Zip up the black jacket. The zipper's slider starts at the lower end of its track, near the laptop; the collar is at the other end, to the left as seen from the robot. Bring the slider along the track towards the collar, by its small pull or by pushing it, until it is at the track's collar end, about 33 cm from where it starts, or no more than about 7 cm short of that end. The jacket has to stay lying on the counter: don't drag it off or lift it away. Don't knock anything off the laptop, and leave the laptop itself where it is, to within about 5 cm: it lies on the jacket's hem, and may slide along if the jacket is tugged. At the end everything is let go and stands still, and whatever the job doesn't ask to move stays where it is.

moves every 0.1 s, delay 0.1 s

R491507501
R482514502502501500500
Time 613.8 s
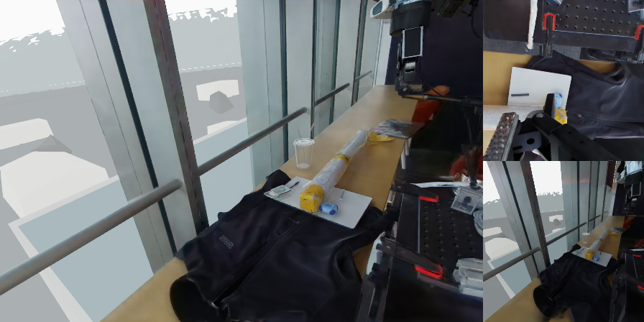C525 R596529392498597476453478414087e665425318

R470523504503502500487
R462530504503502500487
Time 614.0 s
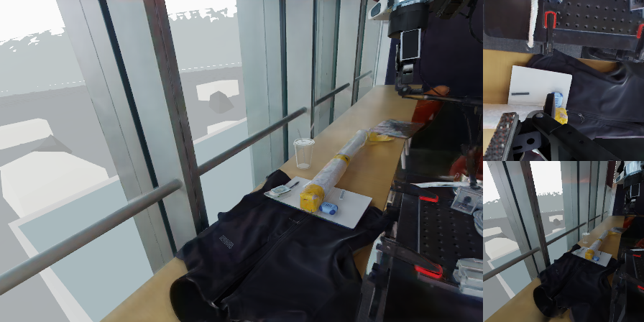C525 R594530393498597477454479414087e664424318

R457533503503503499488
R468525502501503499500
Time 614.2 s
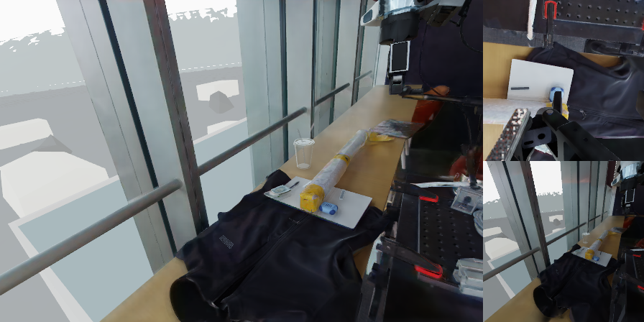C525 R589535394498598479454481413074e661424321

R468524503501504500492
R466523506502504500492
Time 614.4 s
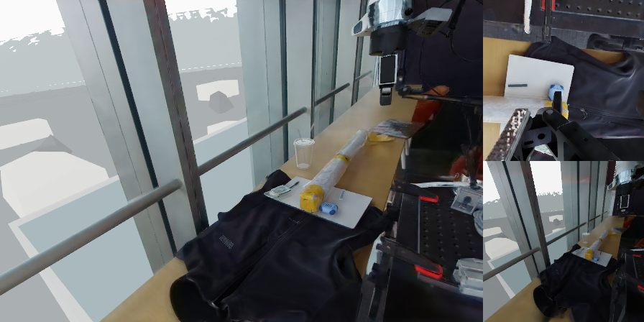C525 R585540393500598480453482413074e656424323

R461526508503505501492
R468519505502504500500
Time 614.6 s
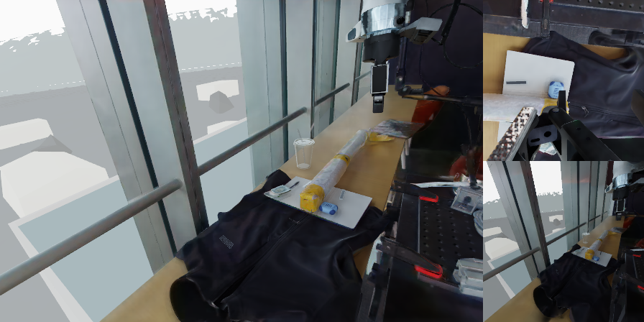C525 R581543394499598482452483414066e653424326

R467522505502504500492
R465525506502504500492
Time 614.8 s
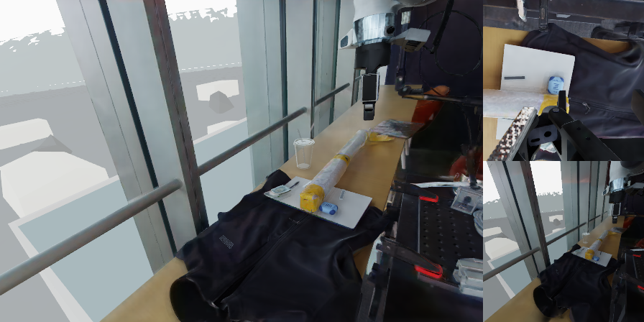C525 R576547394500599483452485414066e649425328

R461528507503504501493
R469522505502504500500
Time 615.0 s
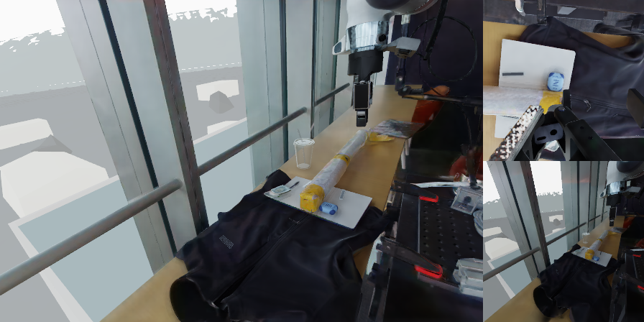C525 R572551395499599485451486414058e645426330

R468525505502504500492
R466526506502504500492
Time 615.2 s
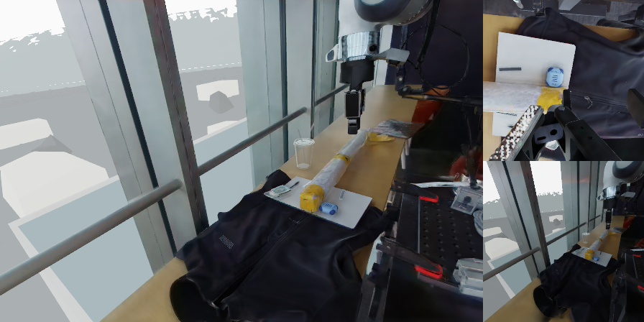C525 R568555395500599486450488414058e640427332

R462530507502504501492
R470523505502504501500
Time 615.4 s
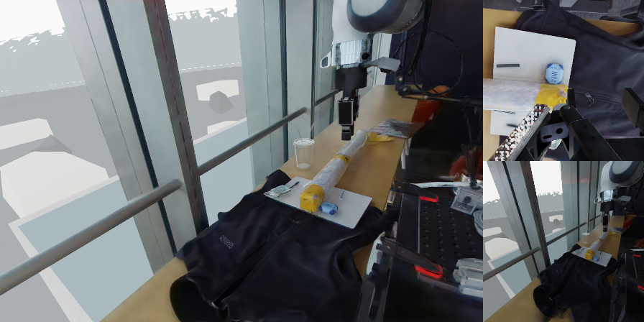C525 R564559396500599487450489414050e636428334

R469526506502504500491
R467528506502504500491
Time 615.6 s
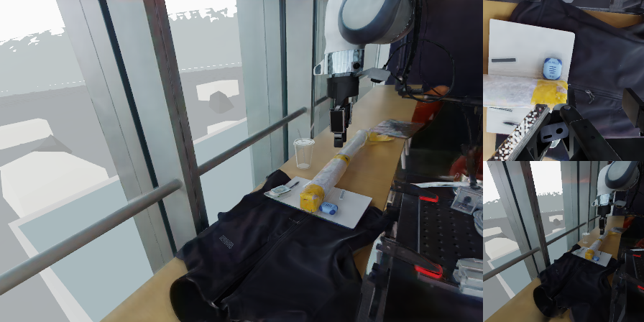C525 R560563396500599489449490415050e632430336

R463532506503504501492
R470525505502504501500
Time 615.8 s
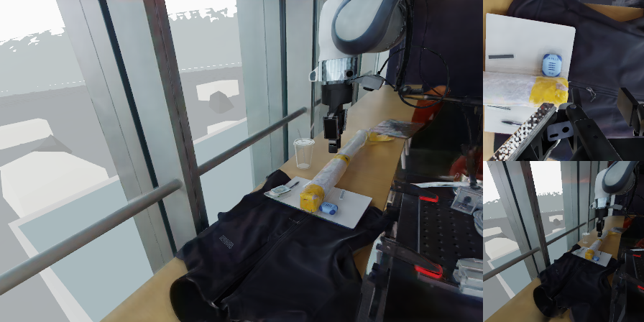C525 R557567397500599490448491415041e628432338

R470528505502504501492
R469530505502504501492
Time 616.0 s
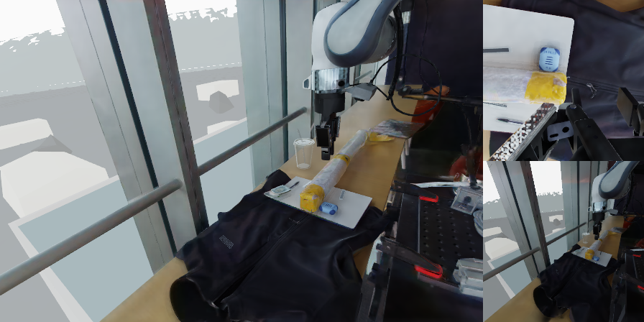C525 R553572397500600491448493415041e623434340

R465533506503504501492
R471525505502504501500
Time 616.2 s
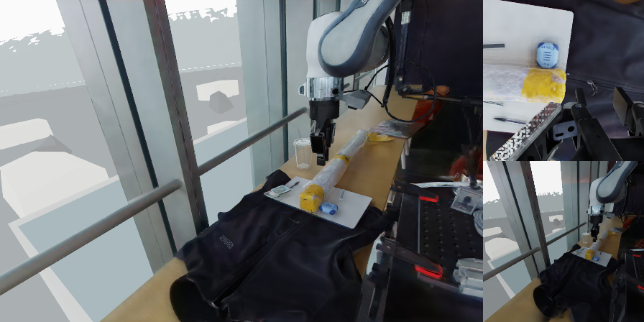C525 R550576398500600493447494415033e619437341

R471529505502504500500
R470531505503504500500
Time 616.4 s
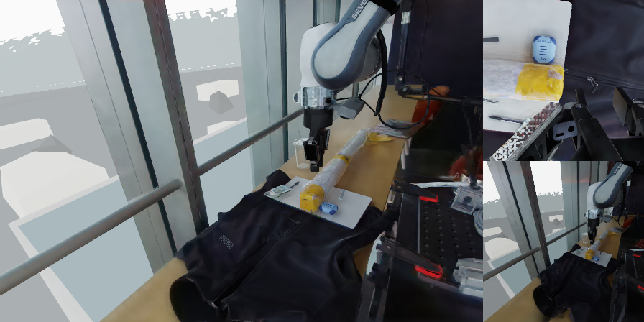C525 R546580398500600494447495416033e615440343

R469533506503504501500
R468538505504504501500
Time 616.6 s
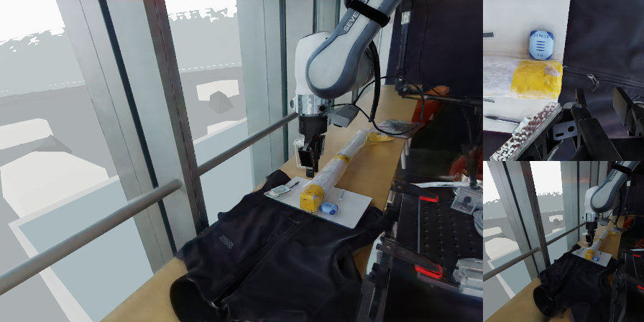C525 R543585399501600495446496416033e611443344

R468540505504504501500
R473533505503504500500
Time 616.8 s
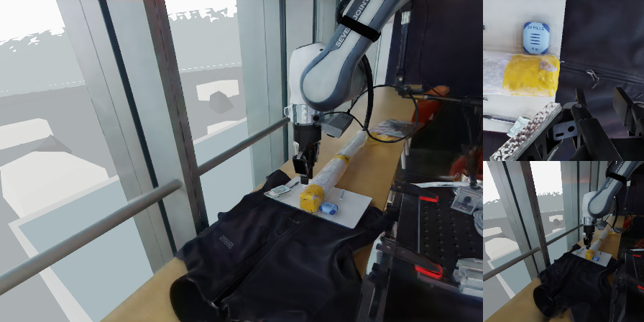C525 R539590399500600497445498416033e607447345

R476530505502504500500
R479525506502504501500
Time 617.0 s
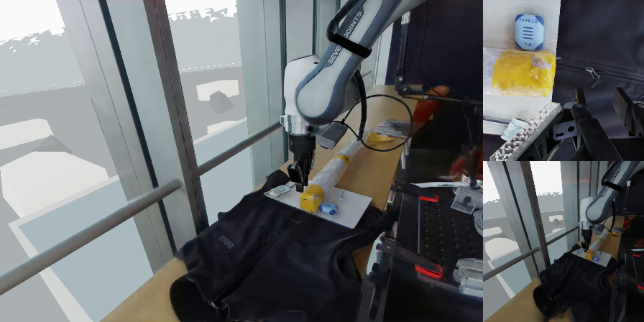C525 R536596399501600498444499417033e603451346

R481521506502503501500
R486514505502503501500
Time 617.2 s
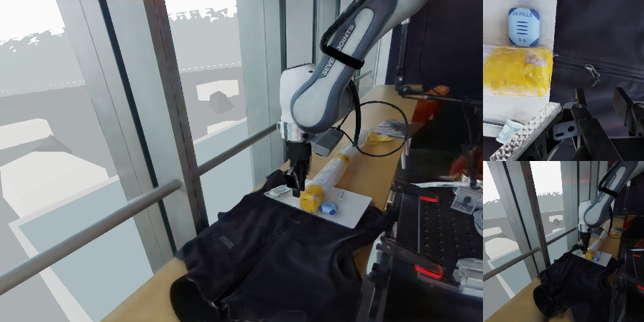C525 R534600399501600499444500417033e600454347

R487512503501503501500
R488511503501503501500
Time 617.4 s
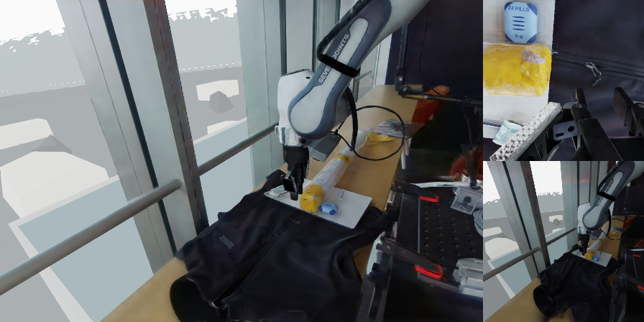C525 R533603400501600499444500417033e598457347

R489510503
R489510502
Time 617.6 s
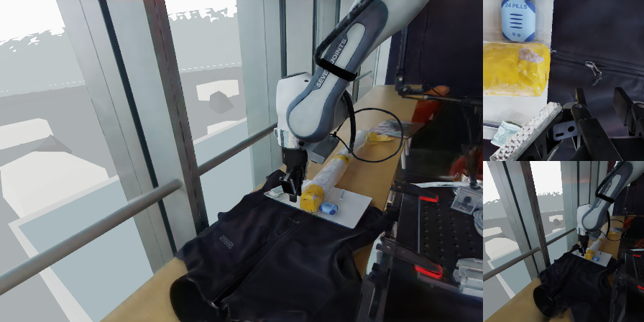C525 R532604400502600500443501418033e597458348

R490508501
R490508501
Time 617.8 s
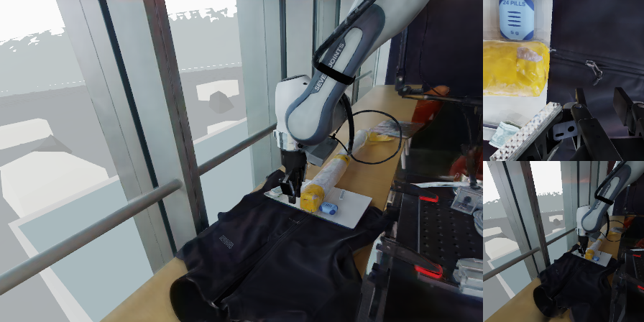C525 R531606400502600500443501418033e596459348

R490508501
R490508501
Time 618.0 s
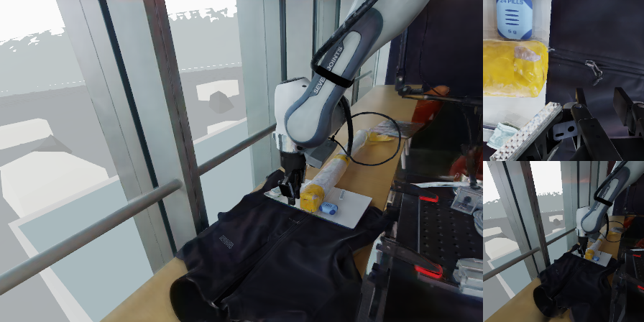C525 R531607400502600500443501418033e596460348

R491506501
R492504501
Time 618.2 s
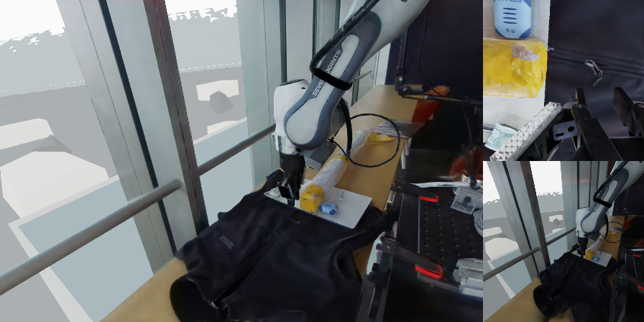C525 R530608400502600500443501418033e595461349

R493502501500502502500
R493500501500502502500
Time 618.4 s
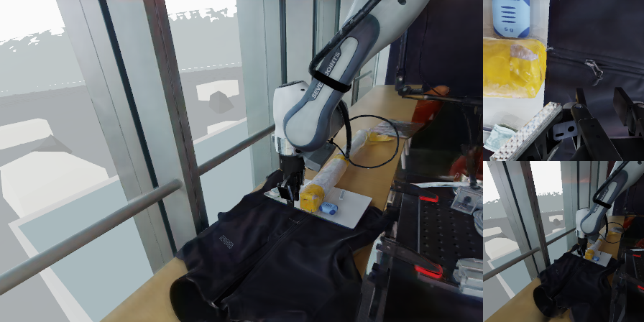C525 R530609400502600500443501418033e595462349

R495500500
R497500500
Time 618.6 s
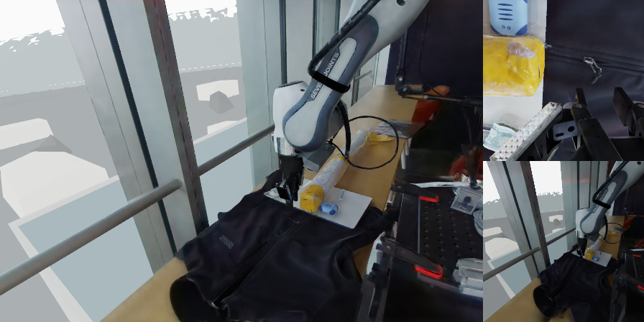C525 R529609401501600500443500418033e594462349

hold
hold
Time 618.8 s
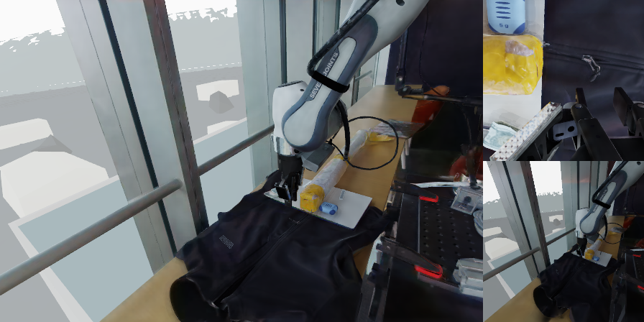C525 R529608401500600500442500418033e594462349

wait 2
R501508497500498500500
R502517494500495500500
R502526494500492500500
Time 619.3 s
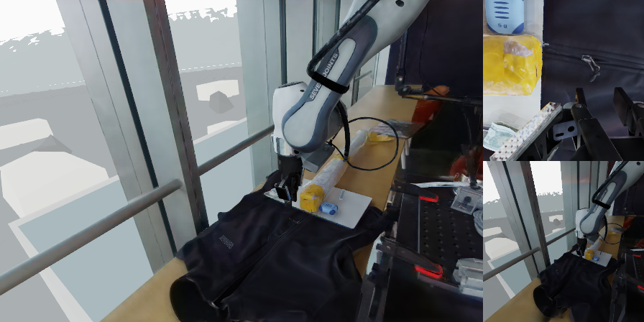C525 R528609400500600500442500418033e594463349

R503529495500491500500
R503524499500491500500
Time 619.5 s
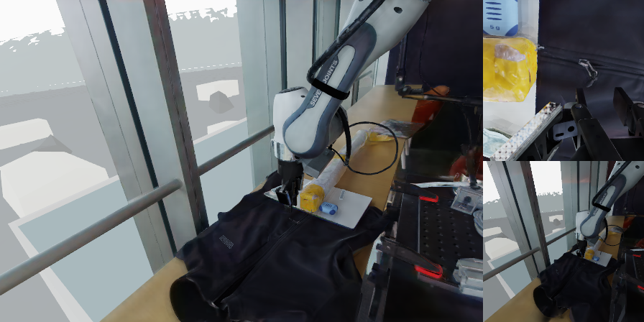C525 R529613399500600500444500417033e593465349

R502520502500492500500
R501515504500492500500
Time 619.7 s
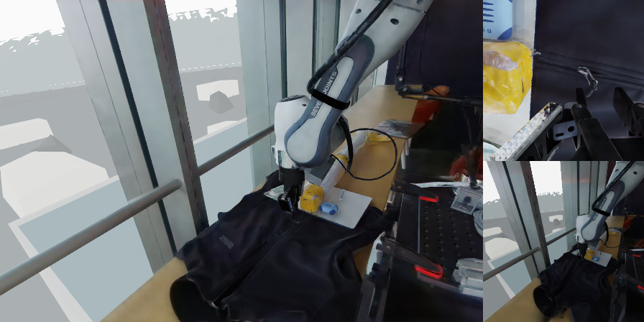C525 R529617398500600500446500416033e592467350

R501512504500492500500
R501508503500493500500
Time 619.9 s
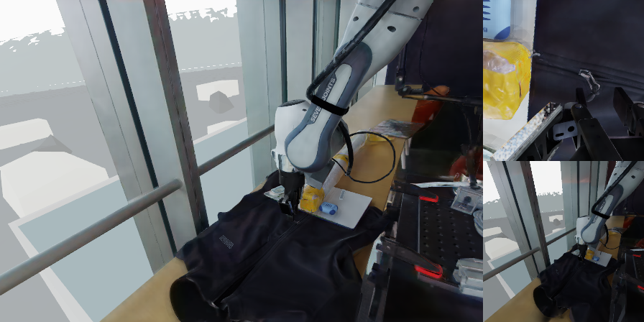C525 R529620398500600500448500415033e591469350

R501507503500494500500
R501507503500494500500
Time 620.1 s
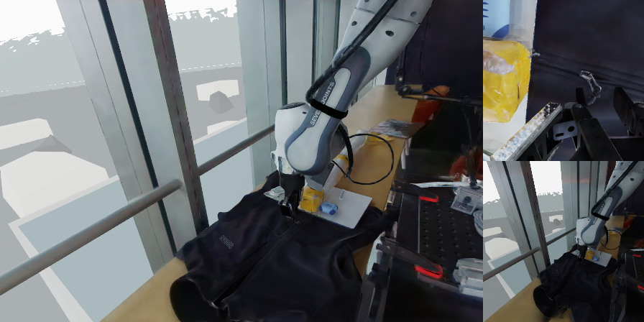C525 R529621398500600500449500414033e590470351

R501508503500493500500
R501507503500493500500
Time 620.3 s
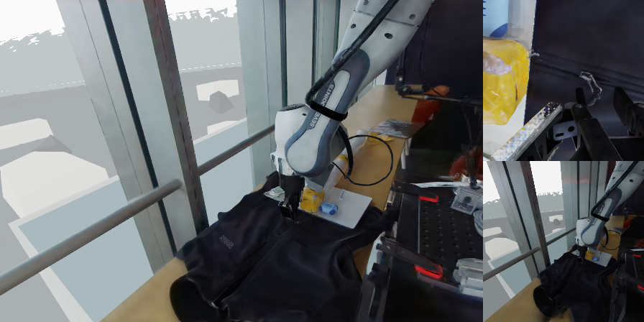C525 R529622398500600500450500413033e590471351

R501507503500494500500
R502507503500495500500
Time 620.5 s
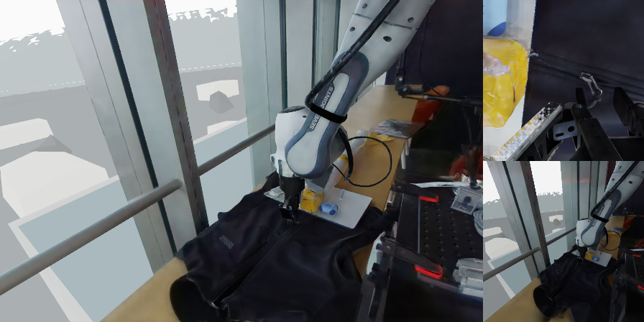C525 R529624398500600500451500413033e590472352

R502505503500496500500
R502503503500496500500
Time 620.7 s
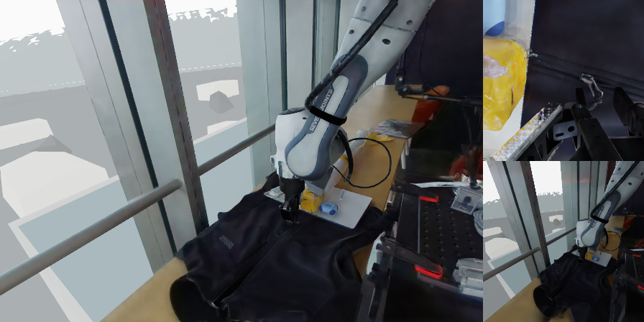C525 R529625398500600500452500412033e590473352

R502501503500496499500
R502500503500496499500
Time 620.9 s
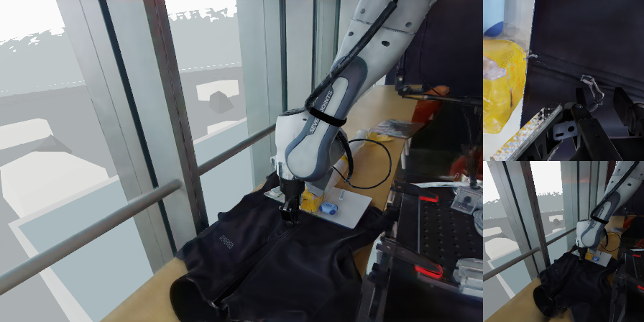C525 R529625398500600500452500412033e590473352

R502499503500496499500
R503500502500496499500
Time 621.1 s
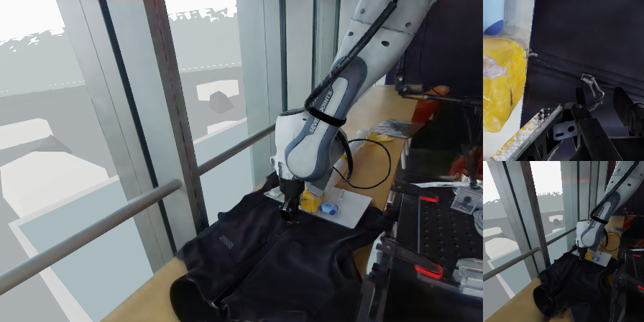C525 R529625398499600500452500412033e590473352

R503500502500496499500
R503500501500497499500
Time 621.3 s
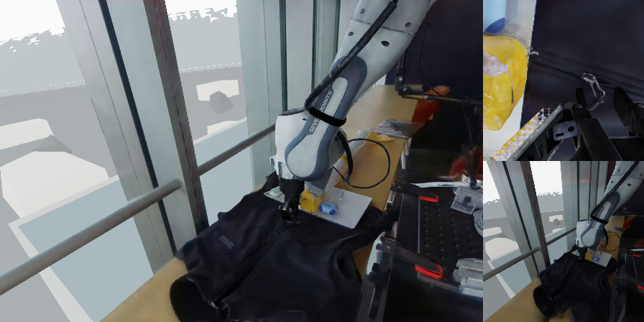C525 R529625398499600500453500412033e590473352

R502500501
hold
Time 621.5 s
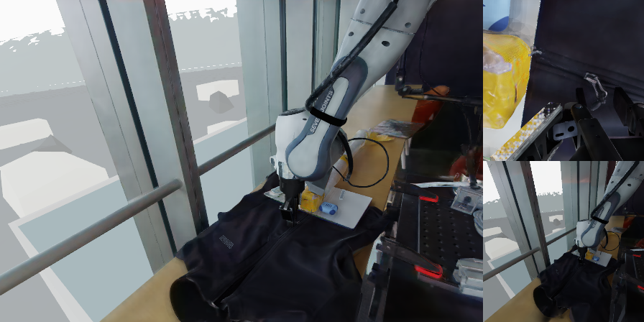C525 R529625399500600500454500411033e590473353

hold
hold
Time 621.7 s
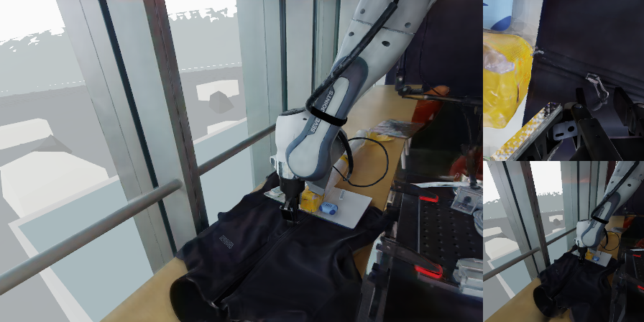C525 R529625399500600500455500411033e590473353

hold
R500500499500500500467
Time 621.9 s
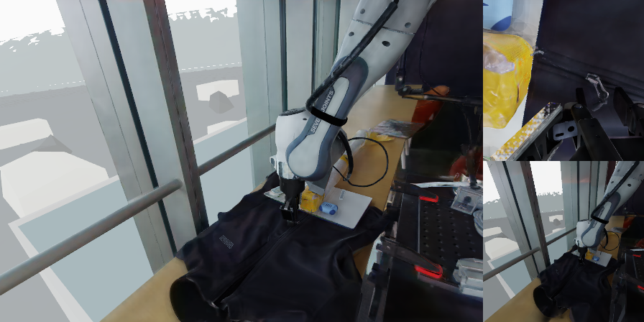C525 R529625399500600500455500411033e590473353

R500500499500500500467
R500500499500500500468
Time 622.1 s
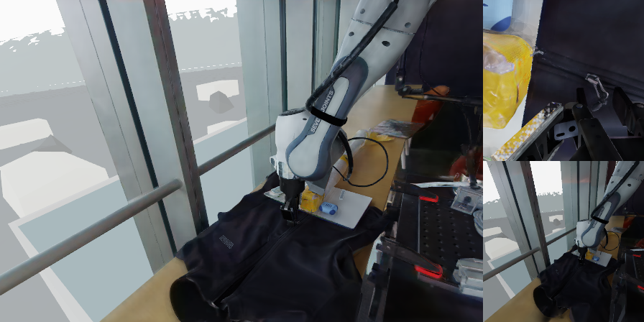C525 R529625399500600500455500411024e590473353

R500500500500500500485
R501500500500500500485
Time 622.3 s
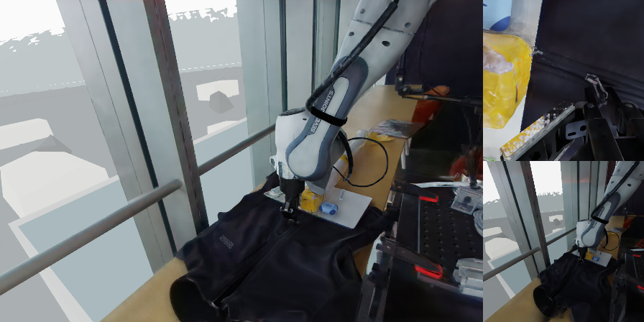C525 R529625399500600500455500411015e590473353

R501500500500500500485
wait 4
R496499496
R492498491
R484498483
R476498475
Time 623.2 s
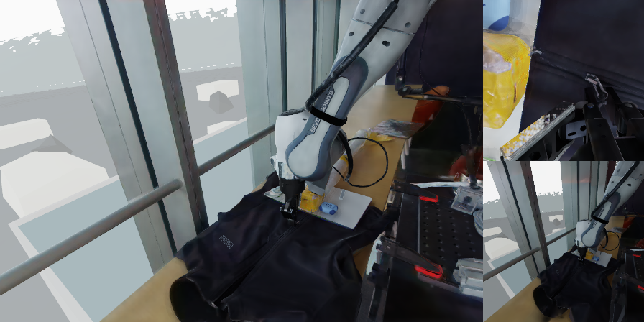C525 R529625398500600500455500410015e590473353

R469498468
R464499463
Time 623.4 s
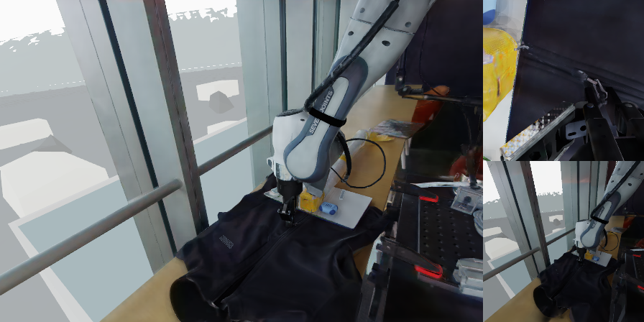C525 R526625395500600500457500410015e589473351

R469499468
R469500468
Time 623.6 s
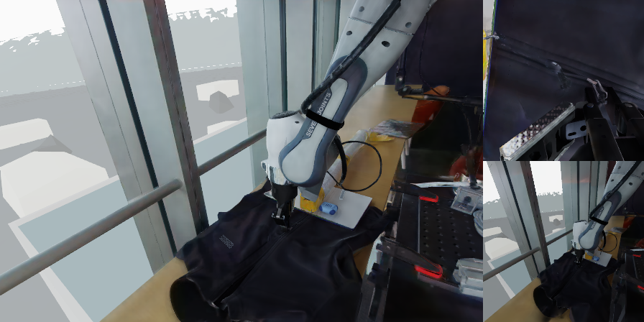C525 R521625390499600500457499410015e587474349

R469500469500503499490
R474500474501503499490
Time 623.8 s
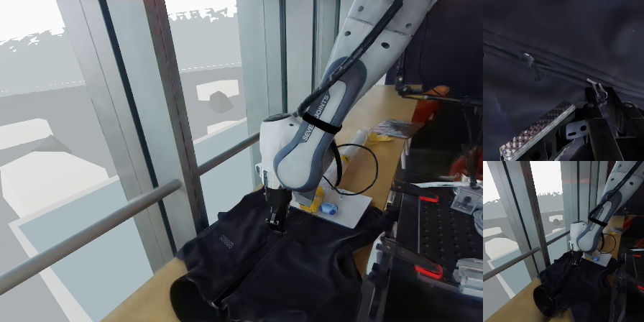C525 R516625385499600499457499410015e586475346

R472500472501503499490
R469500469501503499490
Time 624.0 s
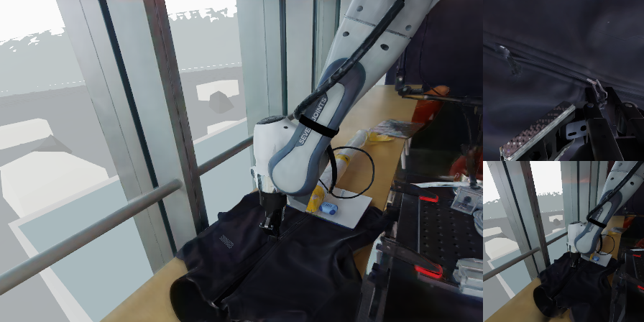C525 R512625381499600499457499410015e585476344

R473501473501503499490
R471501471501503499490
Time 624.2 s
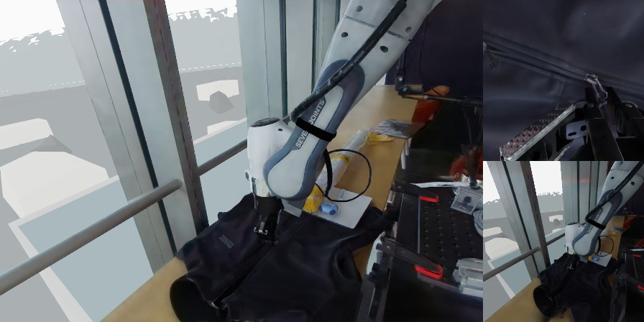C525 R508624377499600499457499410015e583477342

R469501469501503499490
R473501474501503498490
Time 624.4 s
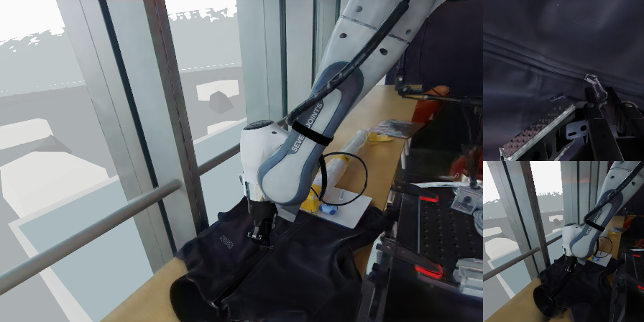C525 R504624373499600499457498410015e582479339

R471501471501502498490
R469501469502502499490
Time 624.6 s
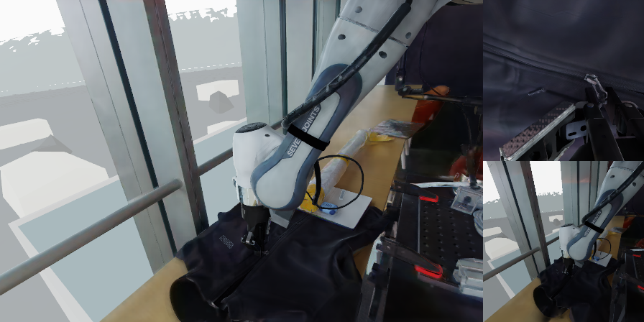C525 R500624368499600499457498410015e581480337

R472501473502503499490
R470502471502503499490
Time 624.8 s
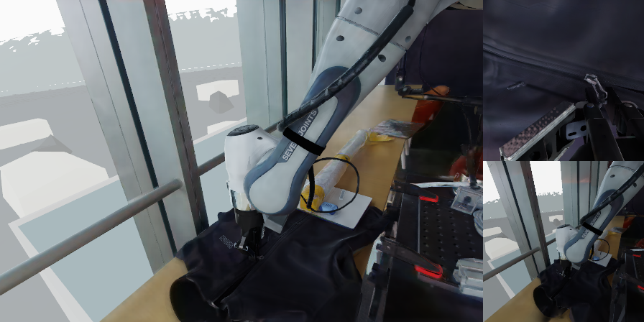C525 R496624364499600498457498410015e580482335

R468502469502502499490
R472502473
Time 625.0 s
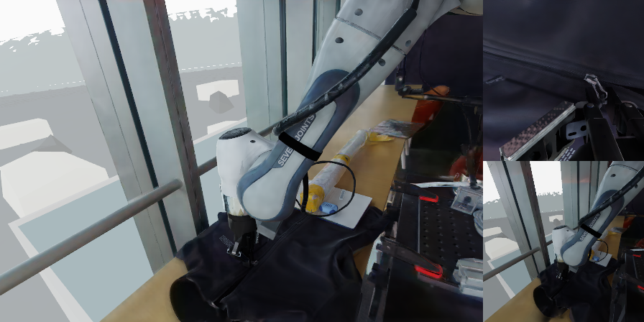C525 R492624360499600499457498410015e579484333

R469502470
R469503470502503499490
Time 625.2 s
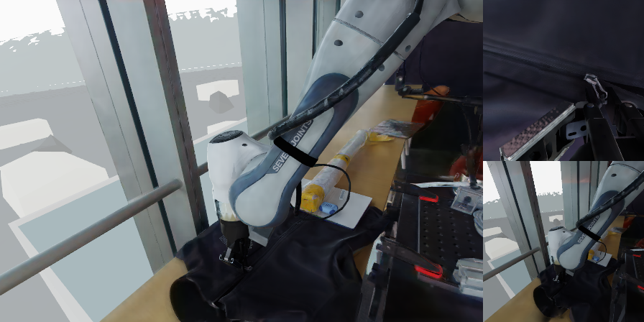C525 R488624356500600499457499410015e578486331

R475503476502503499490
R476503478
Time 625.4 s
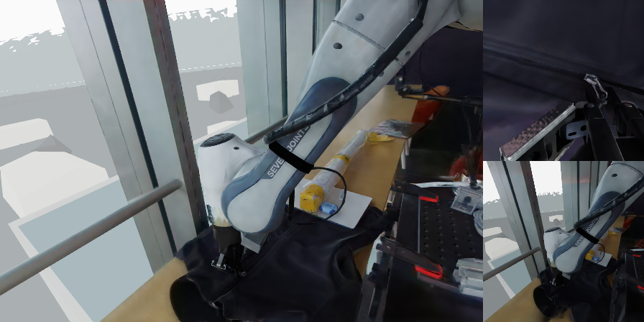C525 R485624352500600499457499410015e577488329

R479503480
R480503482
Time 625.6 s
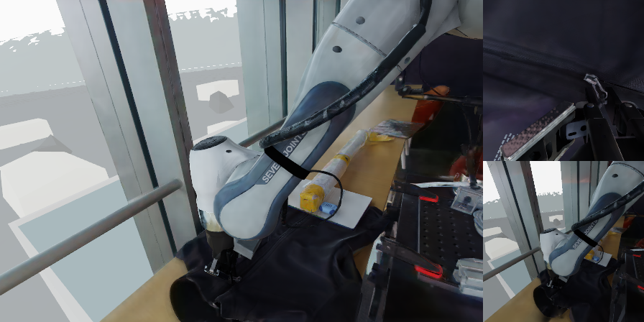C525 R482624349500600499457499410015e576490328

R485504486
R486504488
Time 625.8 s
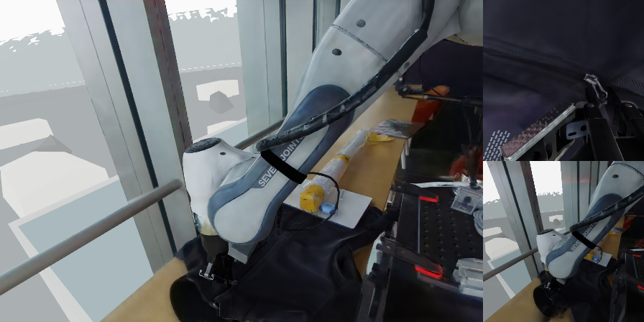C525 R479624347500600498456499410015e576492327

R488504489
R488503490
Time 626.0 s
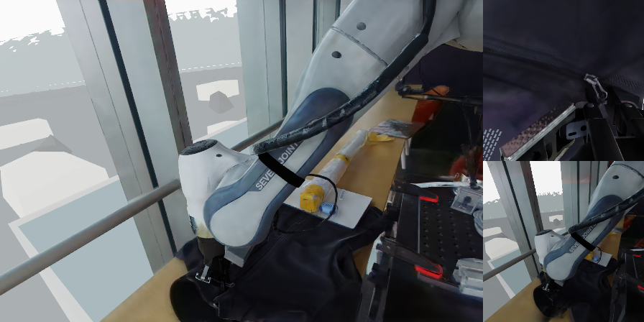C525 R478624346500600498456499410015e576494326

R488503490
R489503491
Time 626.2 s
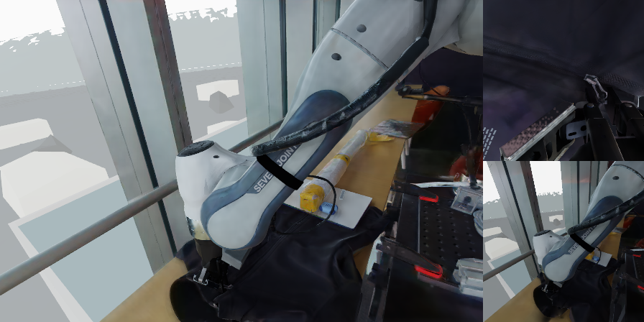C525 R477624345501600498456499410015e575495326

R489503491
R489503491
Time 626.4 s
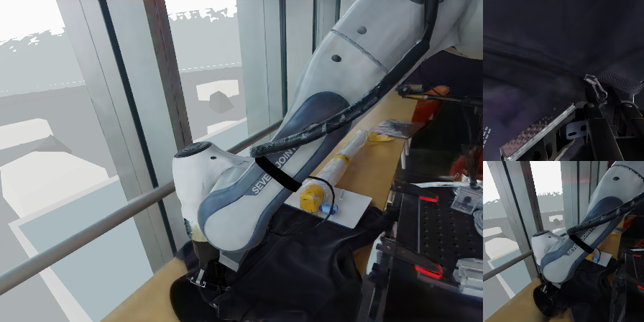C525 R476624344501600498456499410015e575496326

R490503492
R492502494
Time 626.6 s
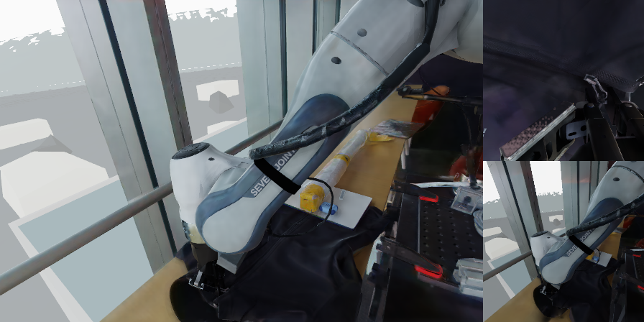C525 R475624343501600498456499410015e575497325

R493502495
R494502496
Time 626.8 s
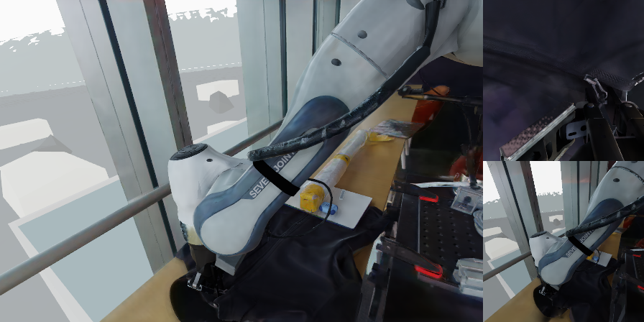C525 R475624342501600498456499410015e575497325

R495502497
R495502497
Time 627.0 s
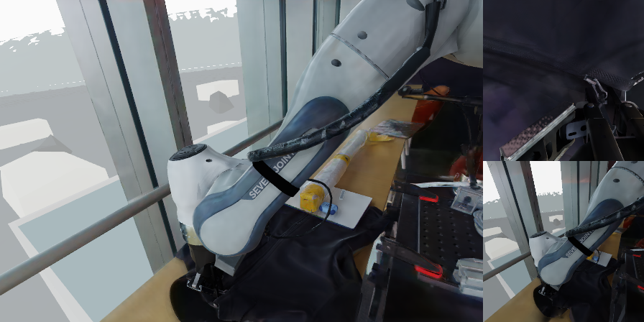C525 R475624342501600498456499410015e575498325

R496501498
R497501498
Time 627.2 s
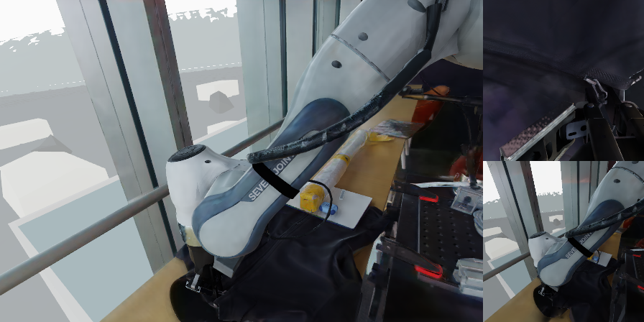C525 R474625341501600499455499411015e575498324

R498501500
hold
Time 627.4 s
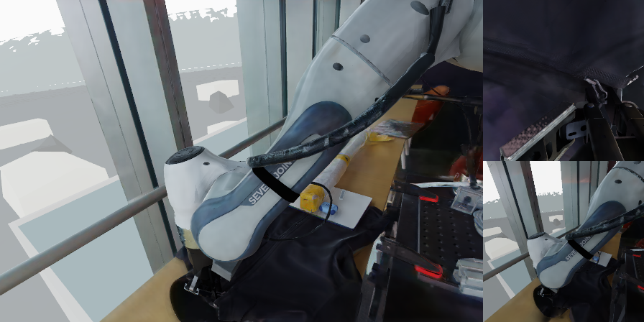C525 R474625341501600500455500411015e575499324

hold
hold
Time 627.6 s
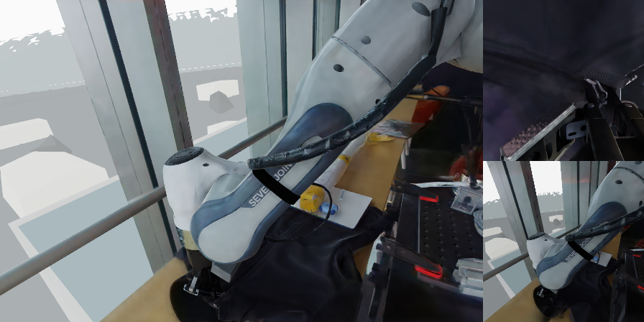C525 R473625341501600500455501411015e575499323

hold
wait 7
R500500501500500501519
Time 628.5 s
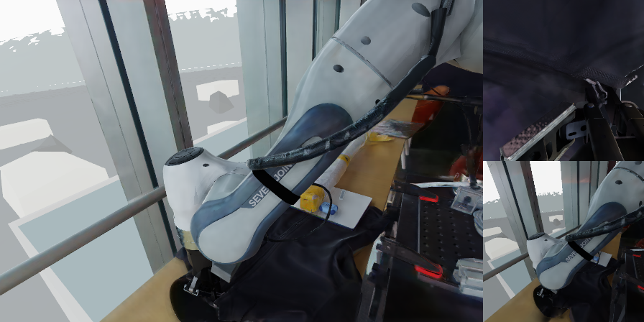C525 R473625341501600500455501411015e575499323

R500500501500500501519
R500500500500500501519
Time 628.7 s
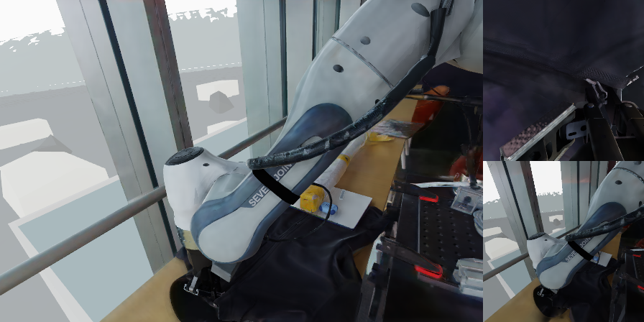C525 R473625341501600500455501411019e575499323

R500500499499499500509
R501499496
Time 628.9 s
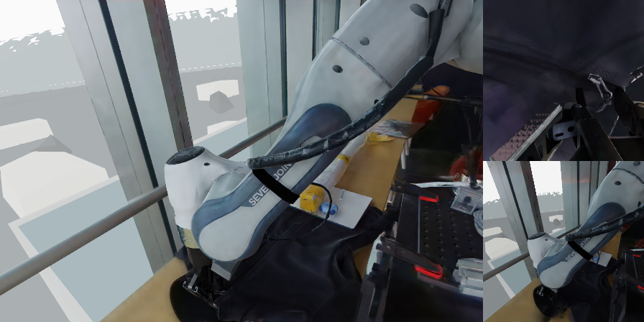C525 R473625342500600501454501411033e575499324

R501499495
R500499495
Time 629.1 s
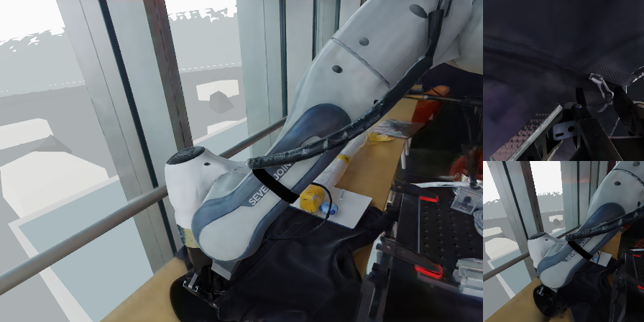C525 R473625342500600501454501411033e575499324

R500499495
R501499496
R501499497
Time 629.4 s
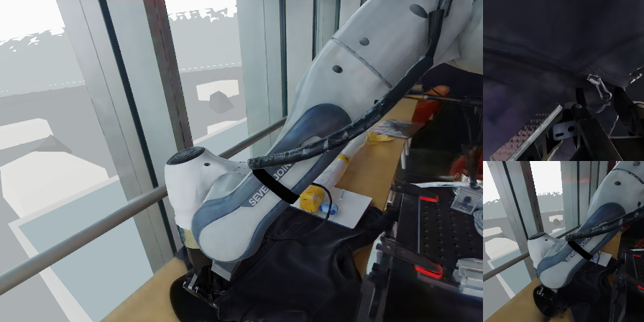C525 R473625342500600500455500411033e575499324

hold
R501492500
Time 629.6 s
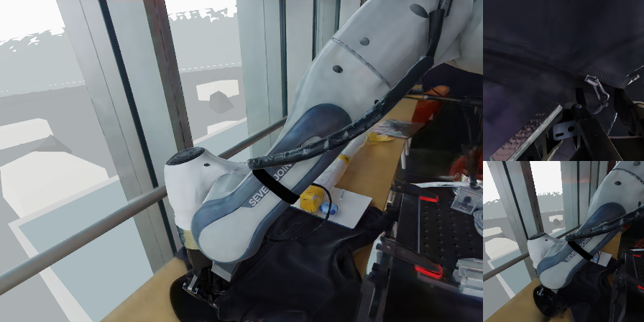C525 R473625341500600500455500411033e575499324

R501485500
R501472500
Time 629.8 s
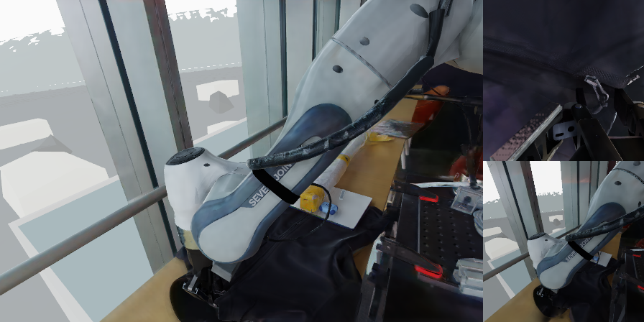C525 R473625341500600500455500410033e575499324

R502460500
R505453500
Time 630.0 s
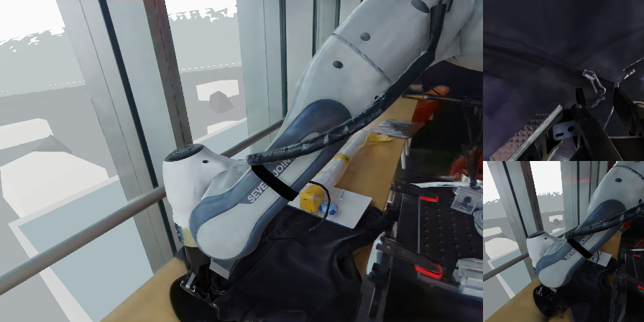C525 R472622341499600500455500410033e575498324

R509450500
R511454499
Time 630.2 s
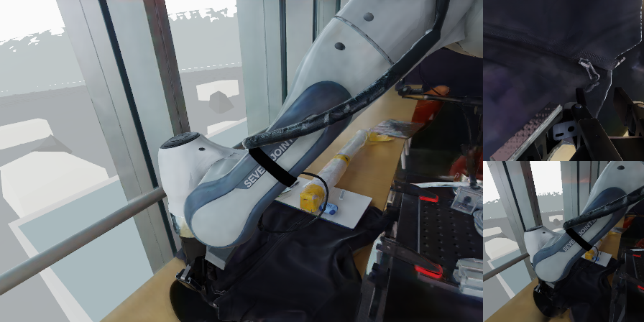C525 R470616341498600500456499410033e575494324

R512460499
R513469499
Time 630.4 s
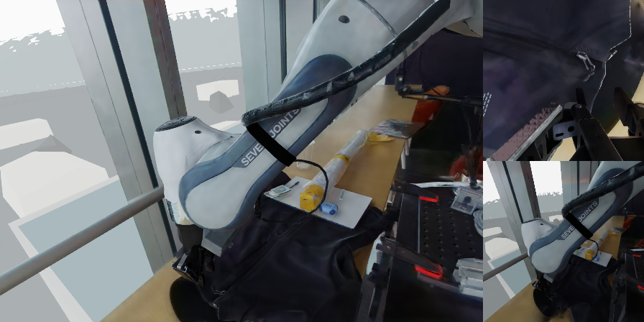C525 R470610342498600500455499410033e576489324

R512477499
R512485499
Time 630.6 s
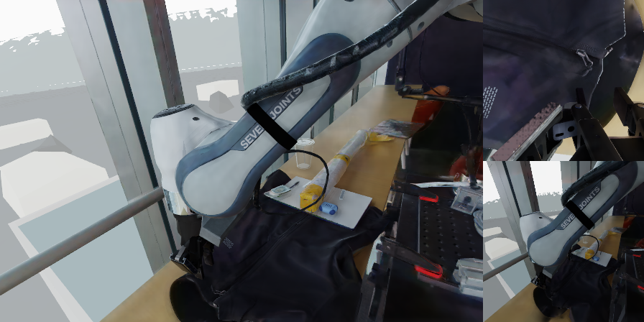C525 R471605342498600499455499410033e577486324

R511491498
R510494498
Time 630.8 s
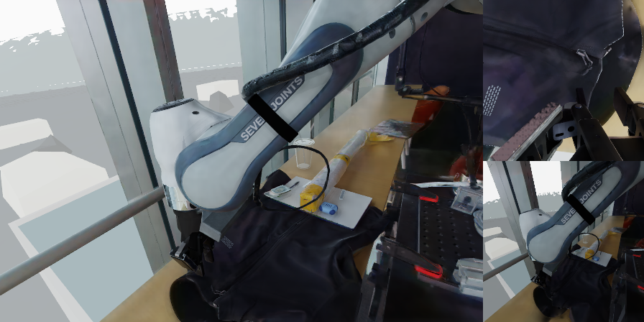C525 R471604342499600499455499411033e577484324

R509495498
R508494499
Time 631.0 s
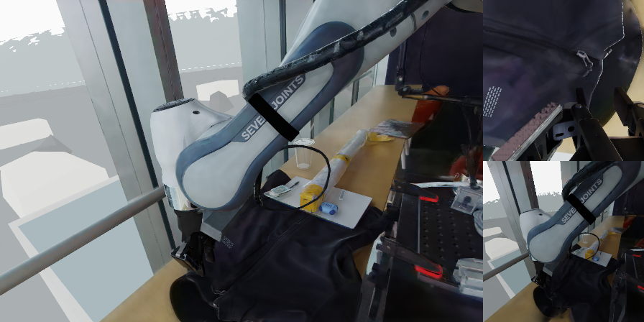C525 R472604342499600499455499410033e577484323

R506494499
R505494500
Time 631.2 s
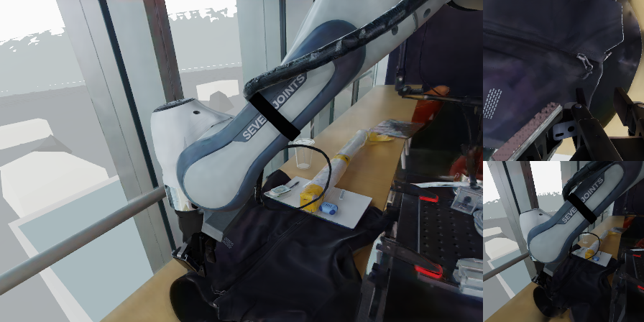C525 R472603341500600499456499410033e578483323

R503496501
R502499502
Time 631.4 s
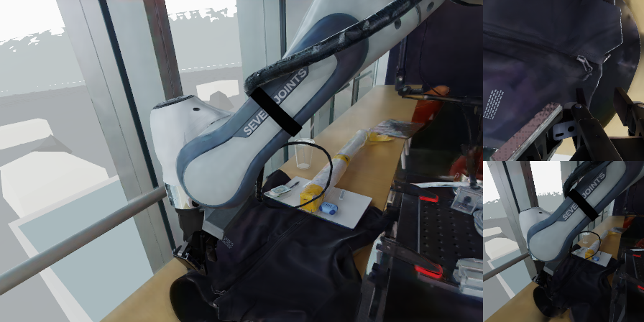C525 R473602341500600499456499410033e578482323

hold
R499502501
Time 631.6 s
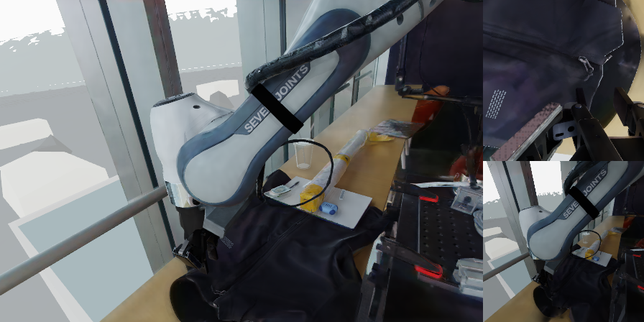C525 R474602341501600500456500410033e578481323

R498502500
R497502500
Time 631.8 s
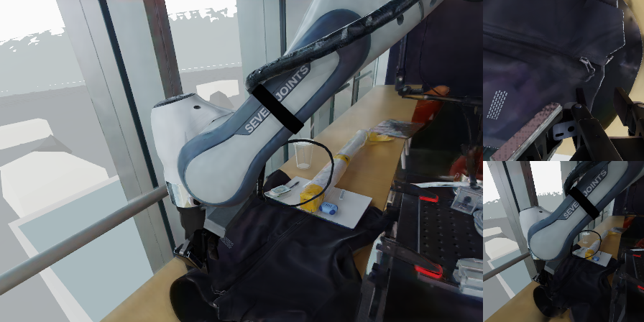C525 R474602341501600500456500410033e578481323

R497501500
R497501500
R497501500
R497501500
R497501500
R497501500
R497501500
R498502500
R498502500
R498502500
R498502500
R499502500
hold
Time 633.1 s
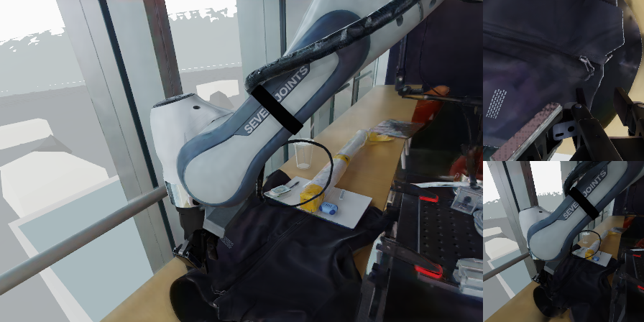C525 R474602341501600500456500410033e578481323

hold
hold
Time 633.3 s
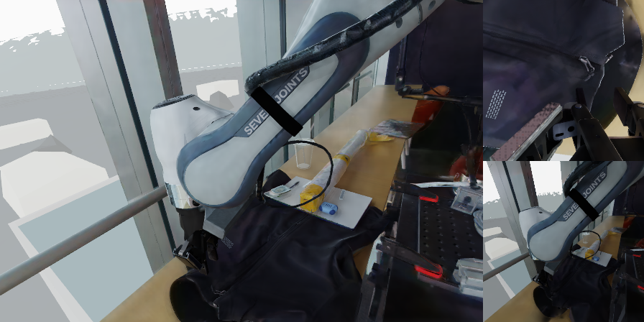C525 R473602341501600500456500410033e578482323

hold
hold
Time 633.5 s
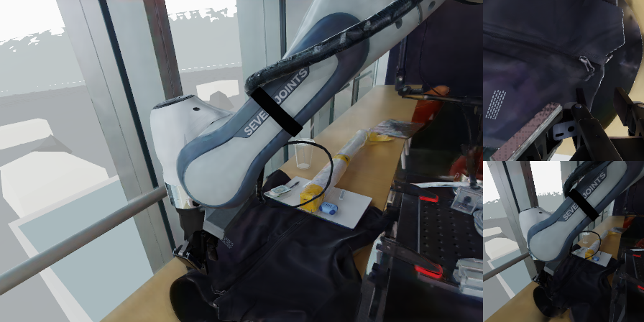C525 R473602341501600500455500410033e578482323

hold
hold
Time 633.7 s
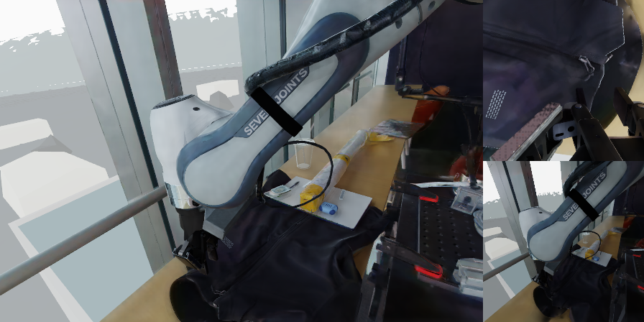C525 R473602341501600500455500411033e578482323

hold
hold
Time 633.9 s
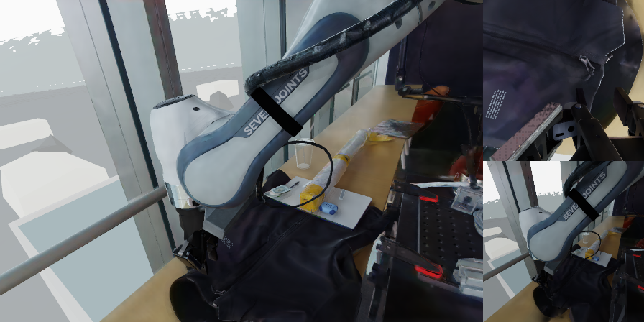C525 R473602341501600500455500411033e578482323

hold
hold
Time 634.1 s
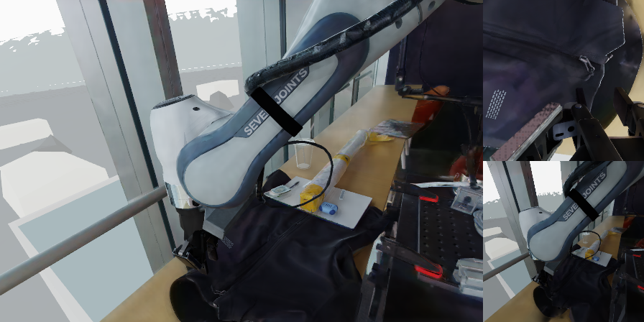C525 R473602341501600500455500411033e578482323

hold
hold
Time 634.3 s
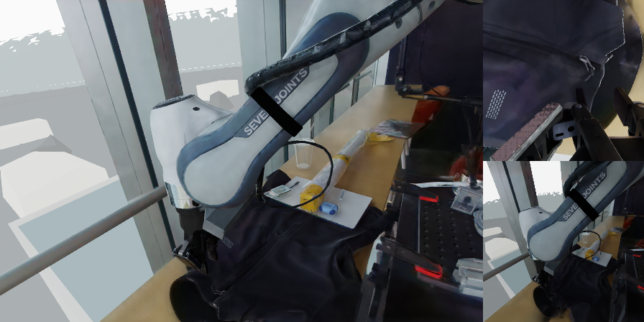C525 R473602341501600500455500411033e578482323

hold
hold
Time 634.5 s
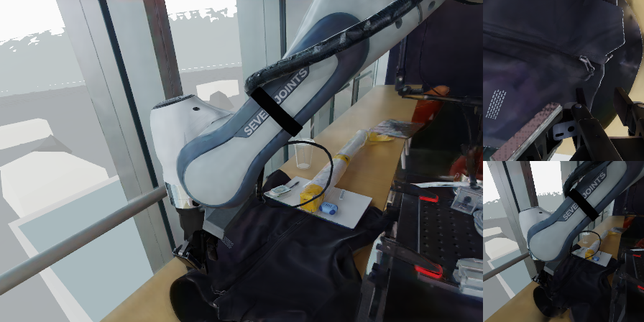C525 R473602341501600500455500411033e578482323

done
